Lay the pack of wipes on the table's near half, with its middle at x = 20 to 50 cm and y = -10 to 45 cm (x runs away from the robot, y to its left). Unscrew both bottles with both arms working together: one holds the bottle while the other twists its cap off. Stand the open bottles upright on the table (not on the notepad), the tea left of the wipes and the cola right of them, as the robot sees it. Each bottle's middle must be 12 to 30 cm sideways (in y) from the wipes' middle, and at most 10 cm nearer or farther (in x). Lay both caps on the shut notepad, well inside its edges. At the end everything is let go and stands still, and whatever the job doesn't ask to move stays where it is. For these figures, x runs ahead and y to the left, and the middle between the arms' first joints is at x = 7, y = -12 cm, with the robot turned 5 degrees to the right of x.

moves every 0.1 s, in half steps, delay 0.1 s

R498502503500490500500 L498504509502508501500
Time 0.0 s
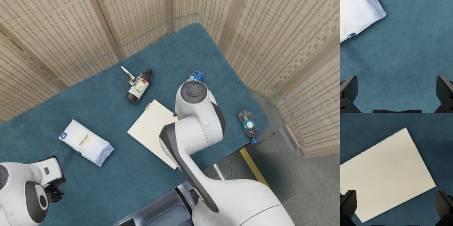C575 R515741310498600499539499408085e564655203 L399741256502600500545499410085e450655151

R495504506500478500500 L495510519502518501500
R485510519500458500500 L490526548502532501500
R476514530500442500500 L484538572500540500500
R464522546500430500500 L479548598497548500500
R458526553500420500500 L477552607499554502500
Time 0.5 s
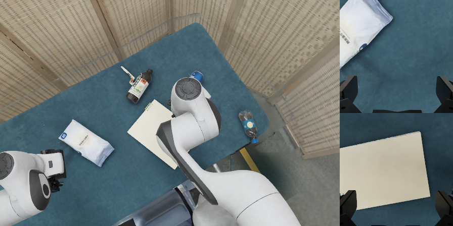C575 R511743314499600499570500429085e564653210 L397747268501600500519500402085e443651162

R454528558500418500500 L476552611500556500500
R455528557500418500500 L475552605500556500500
R455526557500418500500 L476548601500554500500
R455528557500418500500 L480546599500552500500
R454528558500418500500 L485540580500542500500
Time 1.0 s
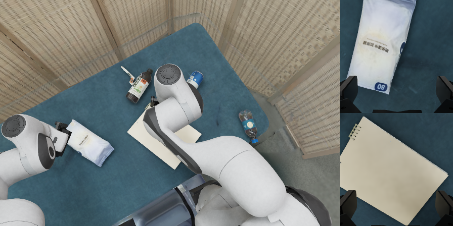C575 R498751328500600499600500501085e556648231 L392761295500600500466500406085e430648192

R454528558500418500500 L484532566500534500500
R453526557499418502500 L489518540500526500500
R453526557499420502500 L495510526500518500500
R453528557499420502500 L500504510500510500500
R453530557500418500500 L502502504
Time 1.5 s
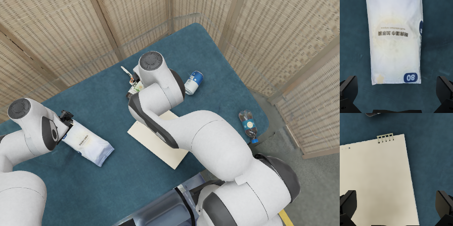C575 R486758343501600500569499572085e543649248 L389767307499600500443499418085e426651207

R453528557500418500500
R453528557499418502500
R454528555499418502500
R453528557499418502500
R453528557499418502500
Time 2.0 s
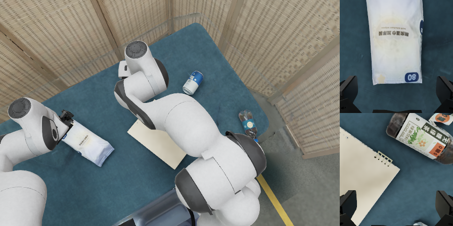C575 R474766357501600501496499600085e528654262 L389767307499600500442499418085e426651207

R453528557497418500500
R456526552498422499500
R456524549499424502500
R469516536499438502500
R482512526498450499500
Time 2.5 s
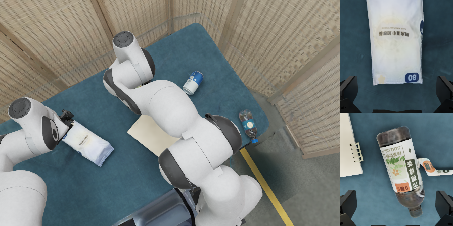C575 R462773370500600501429499570085e519663274 L389767308499600500442499418085e426652208

R490506515498464499500
R491504508500478500500
R498502506500490500500e513504516
Re514502511
hold
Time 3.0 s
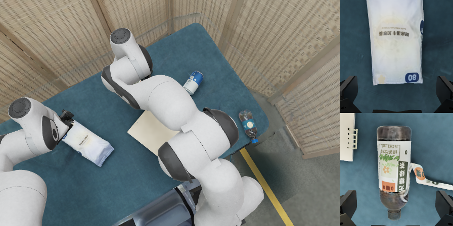C575 R460774373500600500414500551085e519666279 L389767308499600500442499418085e426652208

hold
hold
hold
hold
hold
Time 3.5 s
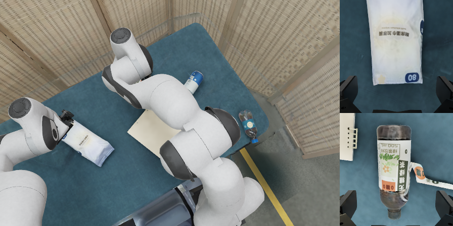C575 R460774373500600500414500551085e520666279 L389767308499600500442499418085e426652208

hold
L489512507500500500474
L479522514500498500474
L456548529500498500478
L441562540500498500488
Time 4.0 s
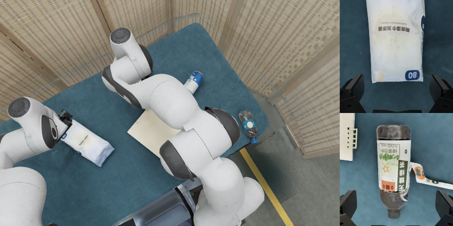C575 R460774373500600500414500551085e520666279 L385772310499600500443499418062e423655214

L428578550
L421582555500498500500
L436584549
L450586537500498500500
L478586518
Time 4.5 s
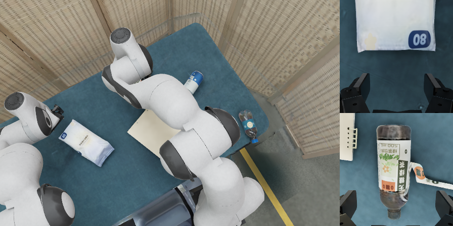C575 R460774373500600500414500551085e520666279 L369793321499600500445499417059e415667231

L493586509
L507566498
L511548496
L521516486
L529502479
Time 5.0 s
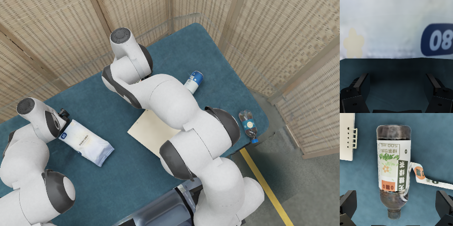C575 R460774373500600500414500551085e520666279 L368811322500600500445499417059e411676240

L541494474500504500500
L548494474500510500500
L559498467500516500500
L568498459500518500500
L571496452500520500500
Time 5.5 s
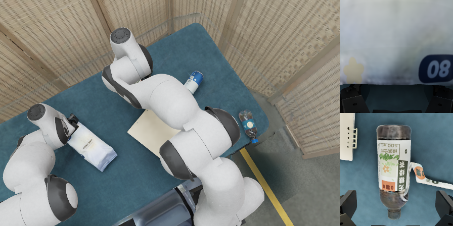C575 R460774373500600500414500551085e520666279 L381811315500600500438500422059e415671236

L567496451500520503500
L562498450500520503500
L564498448500520500500
L562496444500520500500
L559496442500518500500
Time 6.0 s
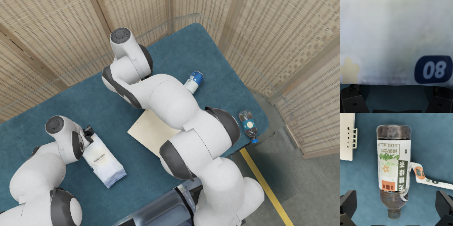C575 R460774373500600500414500551085e520666279 L399811303500600500424500435059e421664229

L556498442500518500500
L553498442500518500500
L536496457502514501500
L525496469500508503500
L502484497
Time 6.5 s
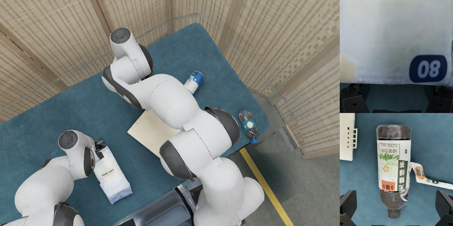C575 R460774373500600500414500551085e520666279 L411811290500600500415500447059e425658222

L490472513
L487430513
L494400501
L513376477
L524376460
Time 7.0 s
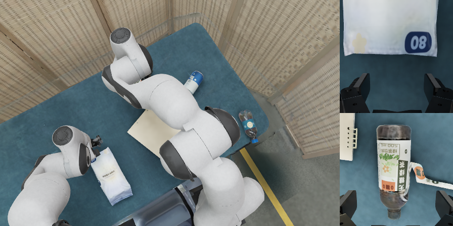C575 R460774373500600500414500551085e520666279 L411791292499600500415499448059e430652206

L537394437
L544404425
L541424428
L534436440
L521460463
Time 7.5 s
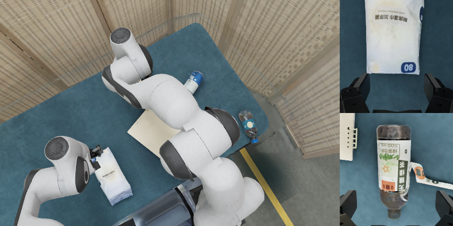C575 R460774373500600500414500551085e520666279 L419769277499600500415499448059e438647177

L515474474
L507490488
L503496492
hold
hold
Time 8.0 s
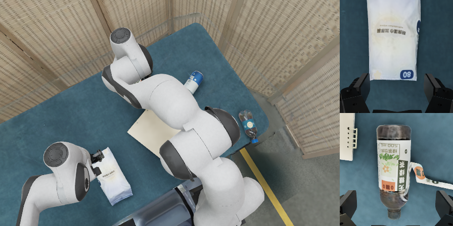C575 R460774373500600500414500551085e520666280 L422764273499600500415499448059e441649167

R505512504 L495492491500500500488
R510524510 L489482481500498500488
R517550524 L471460462500496500491
R524564531 L461446449
R524580534e518538555 L451432433500496500500
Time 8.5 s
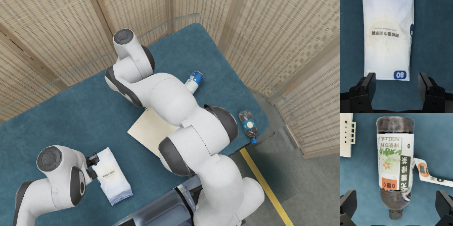C575 R462781376501600500414501552085e519669283 L418759268499600500416500446047e442651160

R519584530e523542559 L447426428500494500500
R511582519 L444424425500494500500
R501578506 L444424425500494500500
R488560496 L448428431498494499500
R496546502e518526529 L451430433497494500500
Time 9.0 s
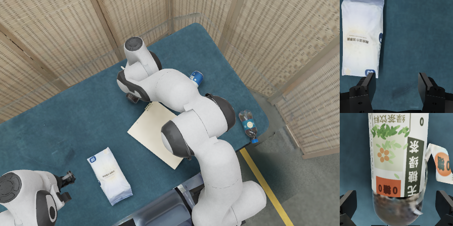C575 R466803380500600500414500551085e521679294 L404739250500600501419500441047e449660140

R503532505e529522531 L461444446
R502526504 L468456457500498500500
R500512500499500502460 L478472470
R491500498500498500460 L483480476
R497494500500500500460e519502508 L493492489
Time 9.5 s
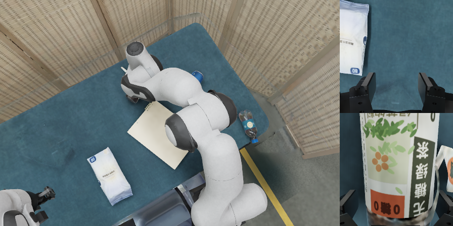C575 R466810380500600500414500551077e523684299 L396727239500600501421501439047e453666134

R502498501500500500460e526502513 L498498496
R500500500500500503460
R502502501500500503460
R498502499500500500460
R498502499500500500460
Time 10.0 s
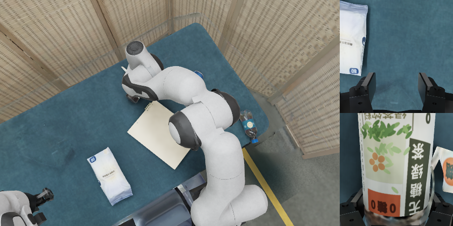C575 R466810381500600500414500551060e526684300 L395726238500600500421500439047e454666133

R498484499
R498468499
R501456498
R500450500
R500470500e523490500
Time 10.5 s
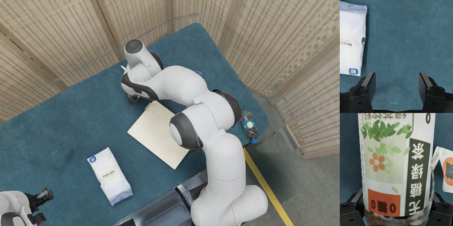C575 R466805381500600500414500551060e527682299 L395726238500600500421500439047e454666133

R498488499e521498506
R503496502
R500492503
R496488502
R498488503
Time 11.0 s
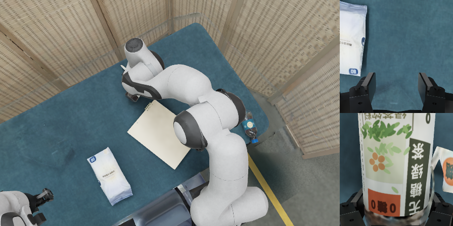C575 R466803380500600500414500551060e529682299 L395726238500600500421500439047e454666133

R500492503
hold
hold
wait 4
R500484500
R498468499
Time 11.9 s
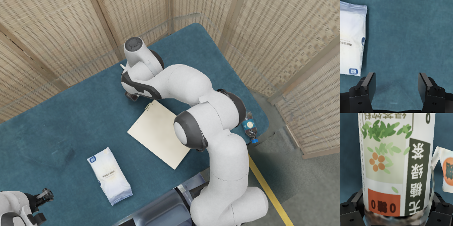C575 R466802381500600500414500551060e529680298 L395726238500600500421500439047e454666133

R492434491500506500490
R484412482500512500490
R463398463500530500490e505452458
R450400450499546502490e496456453
R434414438499550502490
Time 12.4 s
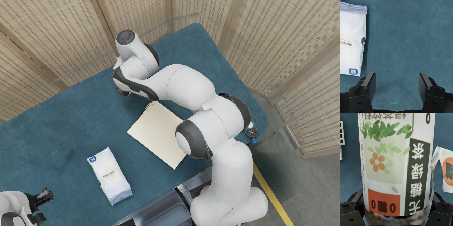C575 R458779375500600500428500569060e529671290 L395726238500600500421500439047e454666133

R431424433500550500490
R423434427500552500490
R423440424500554500490
R426452419500556500490
R426462413500558500490
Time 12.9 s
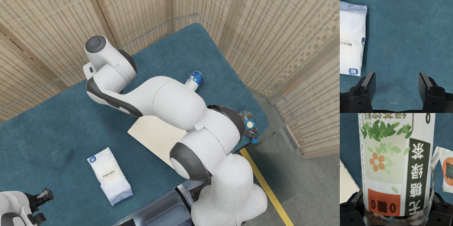C575 R440763357500600500466500594060e524664279 L395726238500600500421500439047e454666133

R425478405500558500490
R429486403500560500490
R434496400500558500490
R437498399500556500490
R443500394499556494490
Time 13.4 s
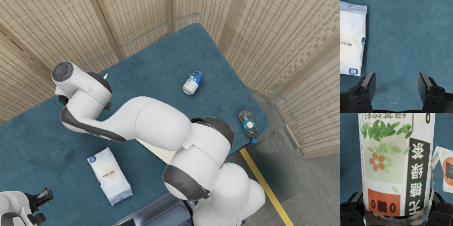C575 R419758327501600499526500597060e517662270 L395726238500600500421500439047e454666133

R445500393497554490490
R456498404487546474490
R460498418477540464490
R465498429468538460490
R461496426466536463490
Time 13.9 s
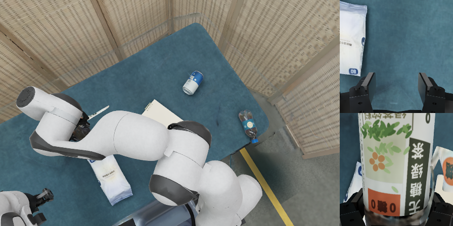C575 R409758301523596481565500576060e504671270 L395726238500600500421500439047e454666133

R466492414463534463490
R464492416462534465490
R466494414459536471490
R467496413457536474490
R468492408455536477490
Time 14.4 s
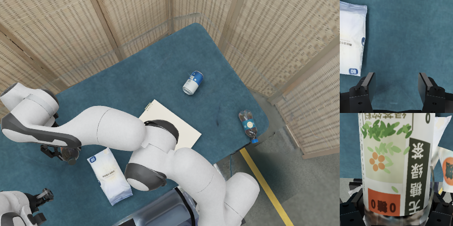C575 R401758278536571439586500551060e488694277 L395726238500600500421500439047e454666133

R469492404453536478490
R469494404451536482490
R472494404450536483490
R474502413450538486490
R478512421449538490490
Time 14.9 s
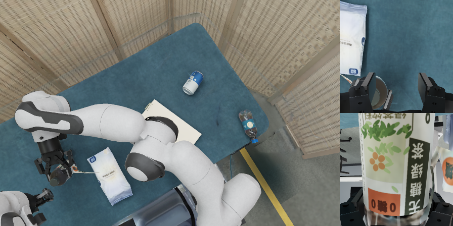C575 R394757256522534409597500523060e487701282 L395726238500600500421500439047e453666133

R484534436451534494490 L498514503
R487554446451532497490 L495526506
R489578469473518499490 L489554517
R496586489493506499490 L486572524
R493560502 L484588530
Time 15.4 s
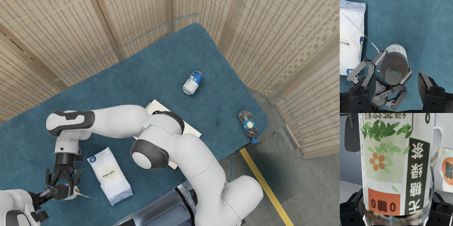C575 R391771243499499400600500499060e491706289 L394733239500600500421500439047e452665135

R493542499 L484592530
R501534496 L485578526
R501528498 L487564520
R497516500 L490540515
R498512499 L493528509
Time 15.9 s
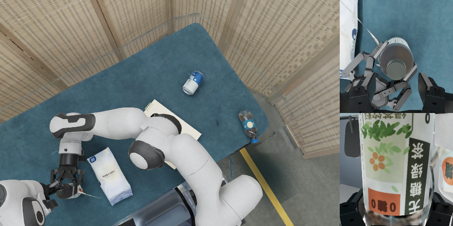C575 R390780243499500400600501499060e489714289 L391754245500600500421500439047e447657144

R498512496 L495512506
R500512497 L496504502
R498508499
R500504497
hold
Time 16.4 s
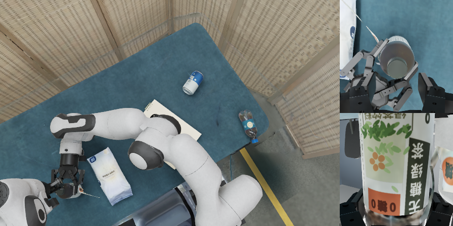C575 R390783243499501400600501499060e488715289 L390756246500600500421500439047e446656147

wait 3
L500516500
L501532498
L501546498
L501546498
L500538500
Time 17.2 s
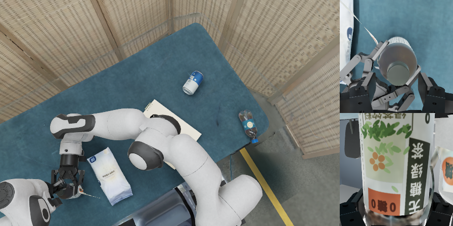C575 R390783243499500400600500499060e488715289 L391763246500600500421500439047e444655149

L500530500
L497514500499498502460
L498504499499498502460
L500498500500500500460
L501500498500500500466
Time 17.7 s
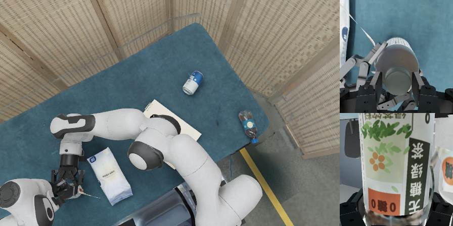C575 R390783243499500400600500499060e488715289 L390768246499600500421499439027e443653153

L503500500500500500473
L503500500500500500473
L503500500500500500473
hold
L503500500501488498490
L502500501501476498490
L500500500500466500490
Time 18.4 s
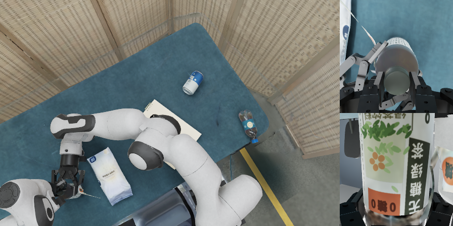C575 R390783243499500400600500499060e488715288 L390768246500600500427500432027e444653153

L502500501499460502490
L502500501500446500490
L502500501500432500490
L502502501500418500490
L502502504499408502490
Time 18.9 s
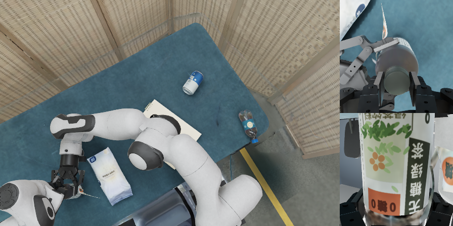C575 R390783243499500400600500499060e488715288 L390768246500600500470500405027e448653155

L502500504500406500490
L503498502498406499490
L503496502498406499490
L503494502497406500490
L503496502499410502490
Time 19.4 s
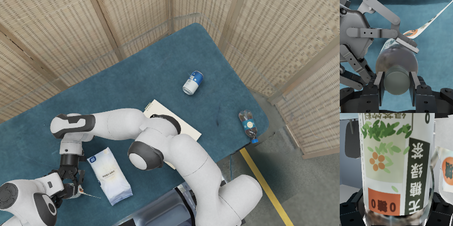C575 R390783243499500400600500499060e488715289 L390767246501600500557499418027e455653160

L503498502502416501490
L502496504500430500490
L502492504500444500490
L502490504500462500490
L501490506502476501490
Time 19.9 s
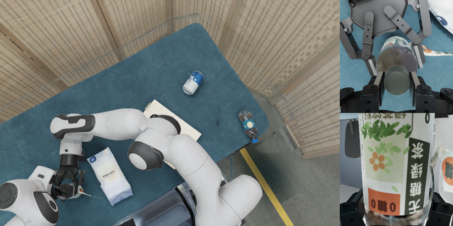C575 R390783243499500400600500499060e488715288 L390766246500600499597499475027e461654163

L501494506500488500490
L501496506
L501498506
L501498506
L501498506
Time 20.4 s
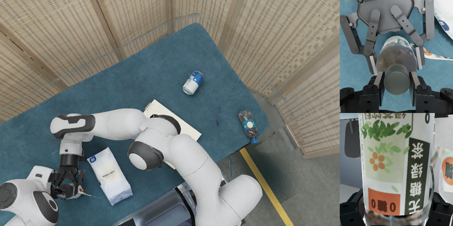C575 R390783243499500400600500499060e488715289 L390765246500600499598500480027e463654164

L501498506
L501498506
L500500503
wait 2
L500488503
L500478503
R500500500500500500525 L500468500
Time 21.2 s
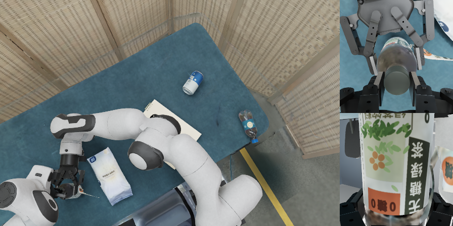C575 R390783243499500400600500499060e488715289 L391764247501600500598499480027e463654164

R502500501500500500525 L499466494
R503500510500500500525 L497482488
R504504508500500500519 L496492489
R504508518500500500511 L496502486
R500506533 L494500488
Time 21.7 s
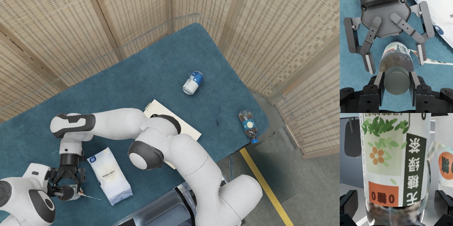C575 R390782243499500400600500499084e488716289 L391758248501600500598499480027e465655161

R501500572 L494498488
R504496595 L496498489
R530478600503502500500 L496498489
R557460593506506499500 L496498489
R573448573517520498500 L499494489
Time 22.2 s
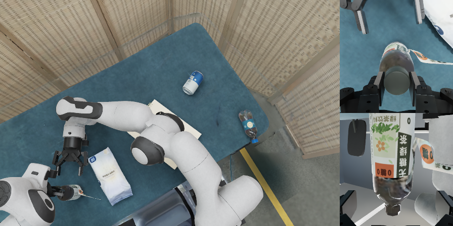C575 R395778266496501400600500496085e494715292 L391758248501600500598499480027e465656161

R556466539517520498500 L499494489
R567470528522528497500 L501492496499502502490
R578468533528536494500 L531492519500510500490
R568472533522530495500 L530494516500508500490
R579464529522530495500 L547492527499510502490
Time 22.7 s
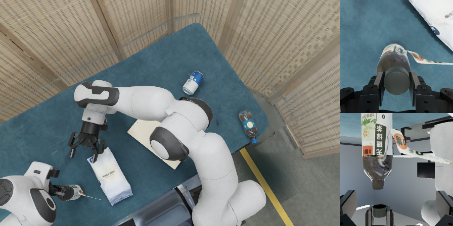C575 R412769278474521406596500473085e512684291 L395756250501600500597500476027e465656160

R574480533529538489500 L565512541499516502490
R614466549538550484500 L599530565498522499490
R628454548536550480500 L604542572498524499490
R611472544533550478500 L591540569500524500490
R609486540528550474500 L591534572500522500490
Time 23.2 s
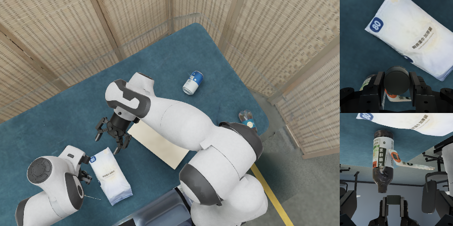C575 R439760291445554436576500435085e533654258 L419762266501600500590499455027e458653164

R617482542527548473500 L598538570499522502490
R620486541525548469500 L594538571500522500490
R618490537522548466500 L591538569500522500490
R622496535518548464500 L590536571499524502490
R625498535516548464500 L591536572499524502490
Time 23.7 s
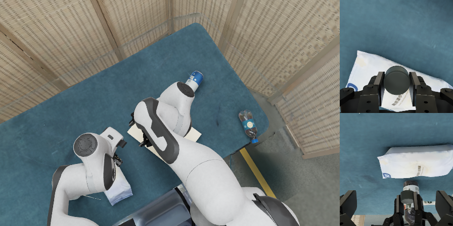C575 R467757302444578473542499409085e541649223 L444771283501600500579499438027e450649180

R625502532513546461500 L593536573499522502490
R627508529508546461500e490530419 L588538572499522502490
R627510526504546460500e479528440 L590538573499522502490
R628512525501548460500 L589538575499524502490
R629514523497546459500 L590538573500524503490
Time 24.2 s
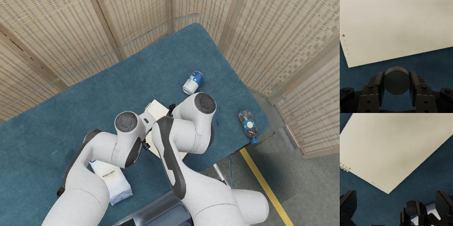C575 R501758310470595500498500400085e539655201 L471780302501600500563499422027e438652208

R629514520494546459500 L591536575500522503490
R627516516491546470500 L590538573500522503490
R626516515491544475500 L586540575500524503490
R627520513494544488500 L566558562500518503490
R624524514498544493500 L548574548500514503490
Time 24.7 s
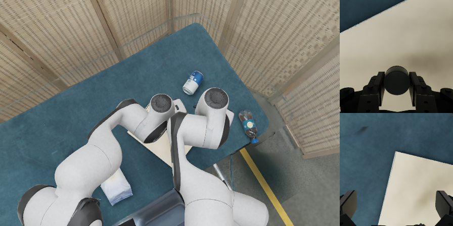C575 R535762314498600500455500411085e526657203 L497791320501600500544499410027e435667236

R625526512500544500500 L516574525500506503490
R625526509500542500500 L497564513
R625526509500542500500 L485540506
R625526509498542499500 L491528505
R619524510498542499500 L495520503
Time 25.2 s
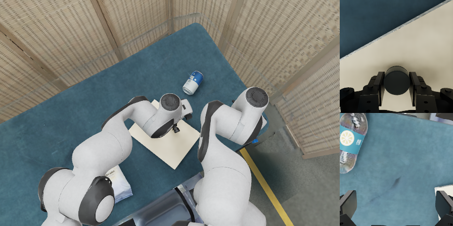C575 R568769317499600500422500437085e525652220 L501806324501600499541499409027e438679247

R617522510500542500500 L495516503
R592518506500538500500 L492510504
R568514505500536500500 L492504504
R538508504500526497500 L492502504
R526506503500518497500 L492502504
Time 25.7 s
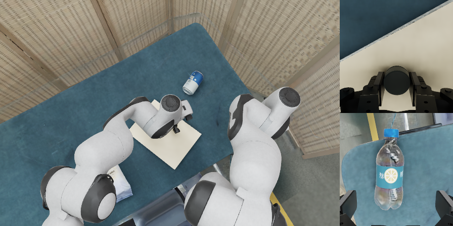C575 R592774318499600500405499469085e535648236 L502809324501600500541499409027e439680248

R512504501498508499500 L494502501
R507500501
R503500500
hold
hold
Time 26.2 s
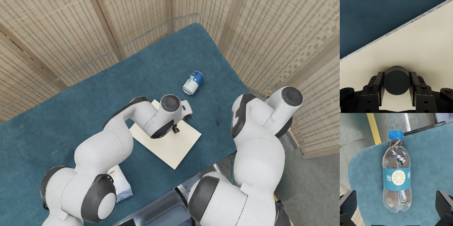C575 R594775319500600500403500474085e537648238 L501809324500600500541500409027e439680248

R502518497504500501500 L497500500500502500520
R502534494509500502500 L497498500500502500520
R502574491516498505500 L500498500500500500520
R503596490521496506500 L501500498500500500512
R502608497516498505500 L501484498
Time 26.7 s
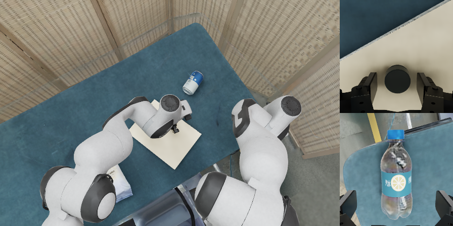C575 R595785317498600507404500473085e543648242 L501809324500600500540500408046e439680247

R501600506509498502500 L500468500
R496578518 L497430498
R499566514 L495408491
R501546508 L474396465497508500500
R502536507 L459400442497514500500
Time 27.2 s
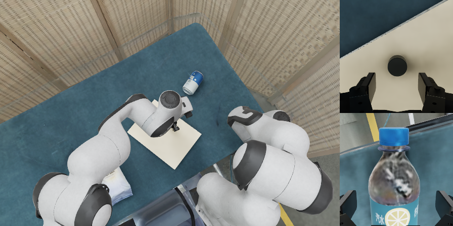C575 R594808318496599513404499472085e564652259 L499791322499600500538500407047e438670237

R502516504501500498460 L443412424498516499500
R503502502501500498460 L438418420500516497500
R503496500500500500460 L439422416500516497500
R501498498500500500460 L440420417501518498500
R501500498500500500460 L442418419500518500500
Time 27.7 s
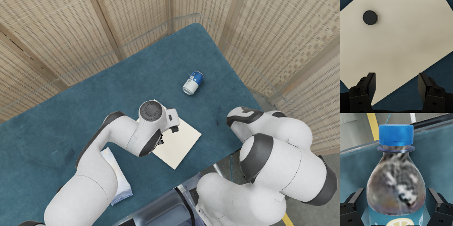C575 R594810319496599513404500472060e568654263 L485771304500600500525500403047e439653210

R501500498500500500460 L443418417498518499500
R501500498500500500460 L447422422500518497500
R501500498500500500460 L446426427500516497500
R500484500 L454440436500514497500
R500468500 L464448449500512497500
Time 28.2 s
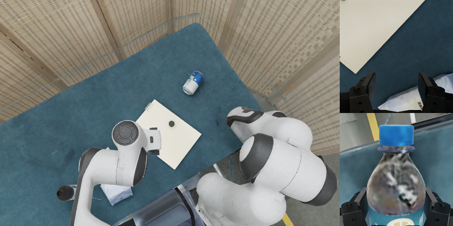C575 R594810319496599513404500472055e567654261 L469749283499600500508500400047e455651171

R500456500 L476468466500508497500
R497460500 L486478476
R497482500 L495490491
R499496502 L500496497
hold
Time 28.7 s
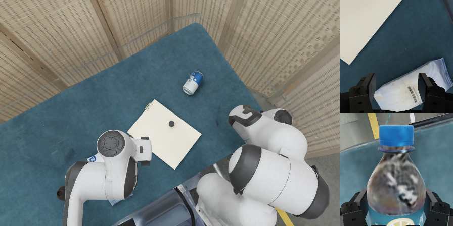C575 R594803319496599513404500472055e560651256 L465744277500600500505500400047e457653161

hold
hold
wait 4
R497484500
R494470498
R472442491491510498490
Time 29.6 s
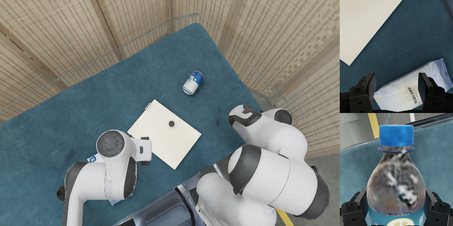C575 R594801319496599513404500472055e558650254 L465744277500600500504500400047e456653161

R450430479482518496490
R418430468472524493490
R399440464467528494490
R389452460461530495490
R392456463461530497490
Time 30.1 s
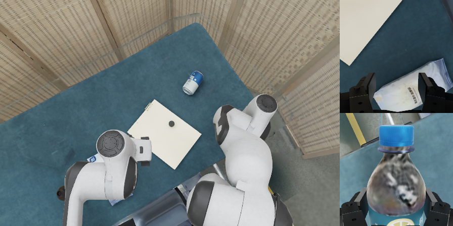C575 R576786312500600492400499492055e536648237 L465744277500600500504500400047e456653161

R392464463460530502490
R389470463461532505490
R384480462459530506490
R380486464460530509490
R380494464462532513490
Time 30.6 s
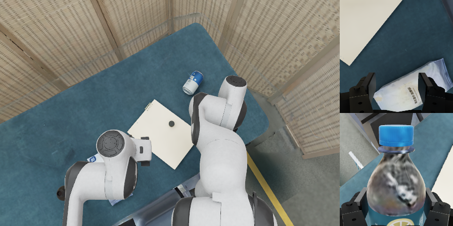C575 R542777300489588454403500524055e530649236 L465744277500600500504500400047e456653161

R383496464463532514490
R382498463462532516490
R376498463464532517490
R378496465465532521490
R379496463467530522490
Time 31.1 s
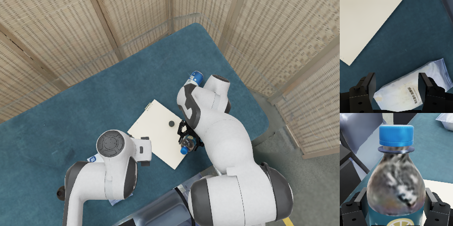C575 R511777290460565436415500553055e540649249 L465744277500600500504500400047e456653161

R379496463467532525490
R379498463467532525490
R379500463471532528490
R376498463474532530490
R379504466476536530490
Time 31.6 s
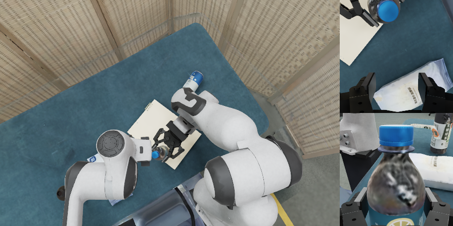C575 R479776281429532438434500575055e548653265 L465744277500600500504500400047e456653161

R386510466479538530490
R422538476488526519490e518552593 L500512500
R456562488494516511490e515564601 L500526500
R485558503499506504490 L500554500
R493542505 L502570501
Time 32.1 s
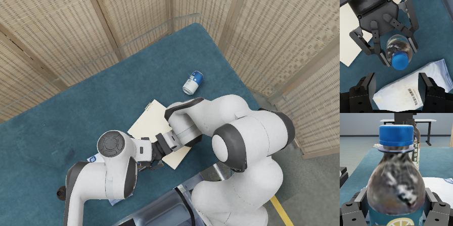C575 R462785275414515451450500587055e553663284 L465747277500600499504499400047e456652162

R500526503 L502572501
R497518500 L500564500
R495510496 L499542502
R498508499 L500530500
R499506502 L500510503
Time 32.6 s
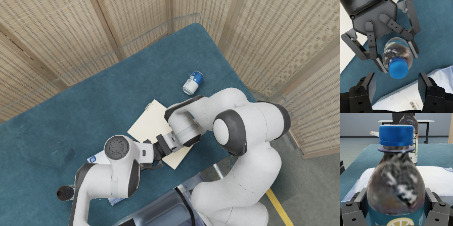C575 R462792276414515451451500587055e556671292 L465763277500600499504499400047e454651169

R497508500
R497504500
R498504499
R498504499
R498504499
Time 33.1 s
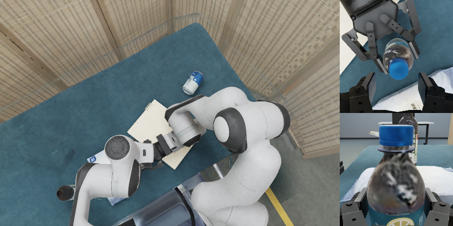C575 R462792276414514451451500587055e556672294 L465764278500600500504499400047e454650170

R498504499
R500504500
R500504500
R500504500
R500504500
R500504500
R500504500
R500504500
R500504500
R500504500 L500516497
R500504500 L498532496
R500504500 L500546497
R500504500 L502546501
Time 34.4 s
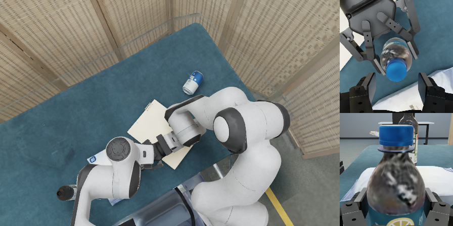C575 R461792276414514451451500587055e556672294 L465768277500600499504499400047e454650171

R500504500 L502536504
R500504500 L500530503
L500516503502502501460
R500504500 L500506503502502501460
R500504500 L500500503500502500460
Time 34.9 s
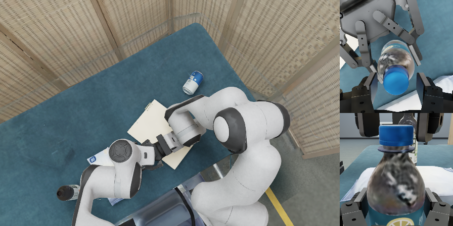C575 R461792276414514451451500587055e556672294 L465775277500600500504500400039e453649177

R500504500 L499500502500500500466
L497502500500500500474
L497502500500500500474
L497502500500500500474
L497502500
L500502500500490500490
L500502500500478500490
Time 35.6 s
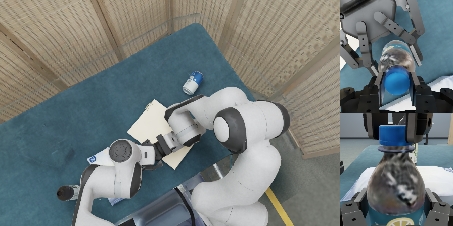C575 R461792276414514451451500587055e556672294 L465775277500600500507500400026e453649177

L500502500500466500490
L500500500500458500490
L500500500499444502490
L500500500499432502490
L500500500499418502490
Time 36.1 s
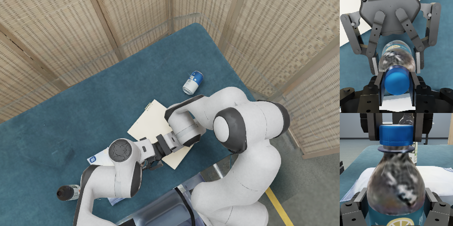C575 R461792276414513451451500587055e556672294 L465775277500600499552499414026e455650177

L501500498502408501490
L501500498502406501490
L501498498502406501490
L501496498499404502490
L501494498499404502490
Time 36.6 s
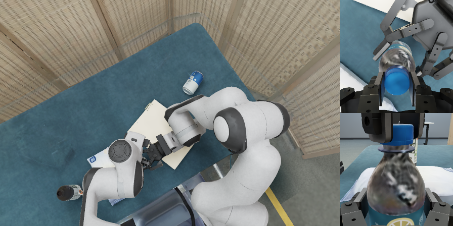C575 R461792276414513451451500587055e556672294 L465774277501600500598499480026e461652175

L501496498499410502490
L501498498500416500490
L501496498500430500490
L501492498500444500490
L503490500499462502490
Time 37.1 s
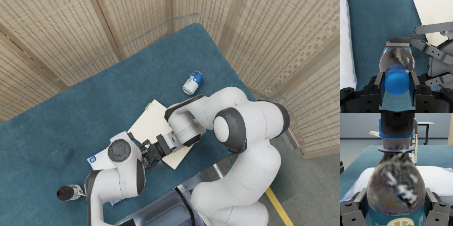C575 R461792276414513451451500587055e556672294 L464773277501600500584499554026e469655172

L504494498499476502490
L503498500500488500490
hold
hold
hold
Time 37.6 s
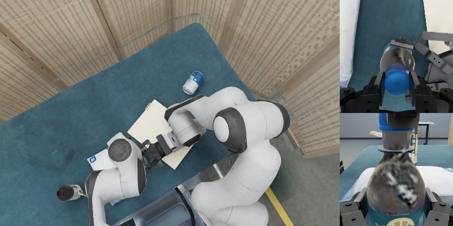C575 R461792276414513451451500587055e556672294 L464772277500600500574500567026e472657170

hold
hold
hold
hold
hold
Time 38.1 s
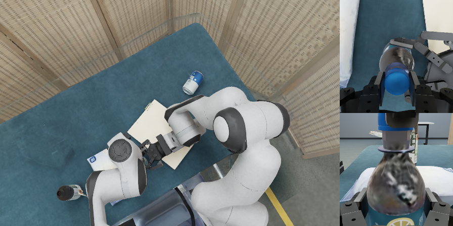C575 R461792276414513451451500587055e556672294 L464772277500600500575500567026e472657169

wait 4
L501490498
L501480498
R501504498501500498530 L500472500
R501504498501500498530 L498474499
R501504498501500498530 L497486498
R498494499499500502522 L498494499
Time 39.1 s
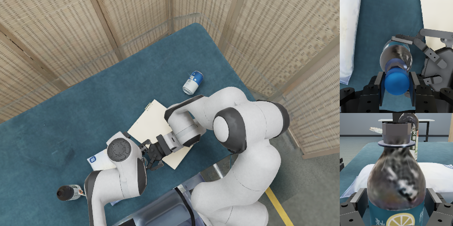C575 R461794275414515451450500587071e556672294 L465767277501600500574499567026e473658167

R515492510499502502514
R531492519500502500506 L497498500
R561486533
R576482539 L497496500
R586452542 L500490500
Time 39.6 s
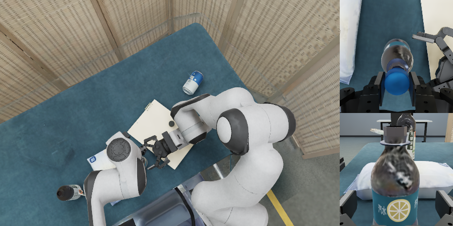C575 R472791282413515452452499588085e558668287 L464767277500600500575499567026e473658167

R587426538499500502500 L500486500
R575400524500506500500 L517480524
R566392514498512499500 L534476544
R565392505498518499500 L556504575
R571396510498522499500 L562536587
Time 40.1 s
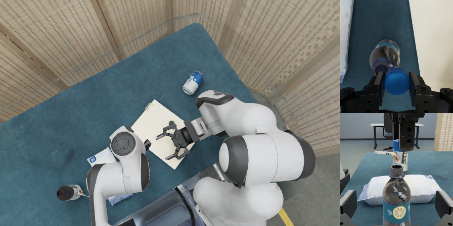C575 R490770289410514459458499591085e556654267 L470763283500600501575499567026e472657171

R590416515500528500500 L564554594
R558460505500516500500 L537528560
R565470505497516500500 L530522549
R535482504497508500500 L527522534
R574490513500520500500 L543548555
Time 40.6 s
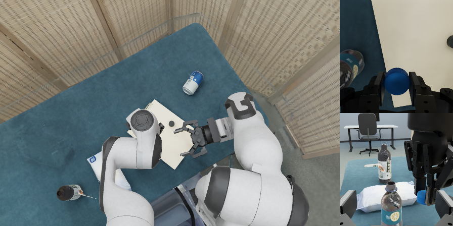C575 R507755293404514476476499597085e547648247 L481771300501600500575500567026e469656194

R588512514498526499500 L546566567
R597522516499530502500 L539602557
R579522509500522503500 L528614535
R542520508500512500500 L516596512
R531514506498510499500 L504580508
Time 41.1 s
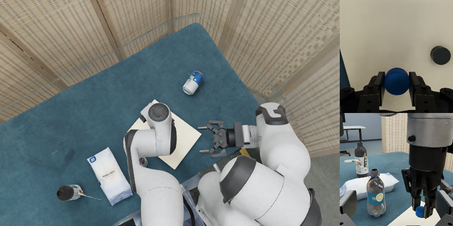C575 R528759297401514499499499600085e554648247 L490796311499600500575501567026e486671209

R513504500 L501560506
R504502498 L503550505
R497500498 L503532505
L501524506
L499514504
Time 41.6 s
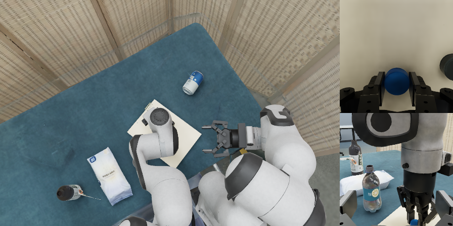C575 R530759297401514501501500600085e557648248 L490808311500600500574500567026e491678214

L502512504
L503506502
L502502504
L501498506
L499498504
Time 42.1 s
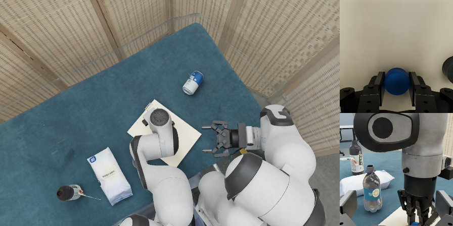C575 R530759297401514501501500600085e557648248 L490810311500600500575500567026e491679215

hold
hold
hold
L500500500500500500518
L500500500500500500518
L500500500500500500518
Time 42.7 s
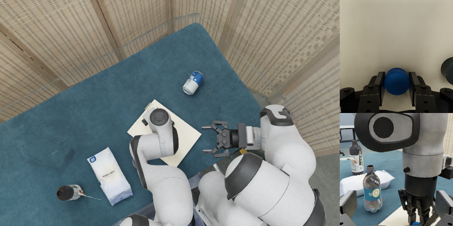C575 R530759297401514501501500600085e557648248 L490809311500600500575500567033e491679215

L500500500500500500511
L500486500
L500470500
L501446498
L501432496
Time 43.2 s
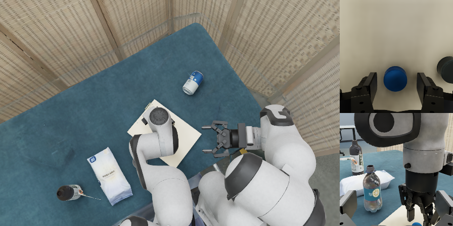C575 R530759297401514501501500600085e556648248 L490806312501600500575499567044e490677213

L498408496
L498390493
L498394493499498502540
L498412493499498502540
L498446496499500502537
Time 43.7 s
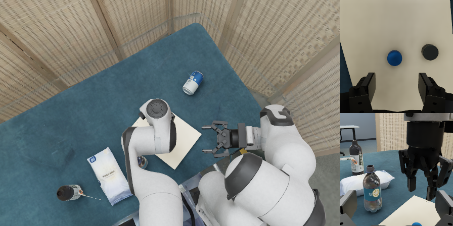C575 R530759297401514501501500600085e556648248 L490781312501600501574499567052e484667204

L500462497499500502528
L497484498499500502519
L498494496499500502509
hold
hold
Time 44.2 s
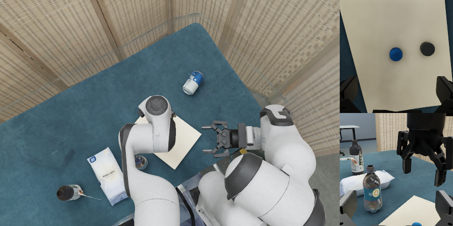C575 R530759297401514501501500600085e556648248 L490774312500600500575500567085e482665202

hold
hold
hold
hold
hold
hold
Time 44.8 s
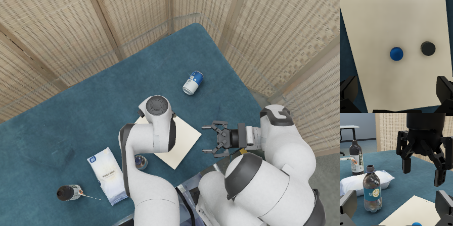C575 R530759297401514501501500600085e556648248 L490774311500600500574500567085e482664202

hold
hold
hold
hold
hold
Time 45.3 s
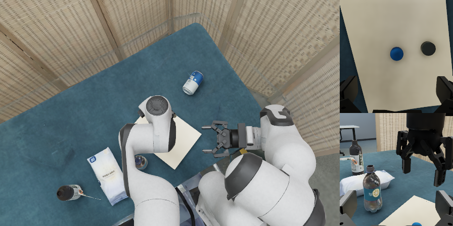C575 R530759297401514501501500600085e556648248 L490774311500600500574500567085e481664202

hold
hold
hold
hold
hold
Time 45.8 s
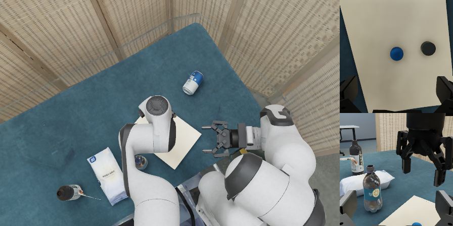C575 R530759297401514501501500600085e556648248 L490774311500600500574500567085e481664202

done
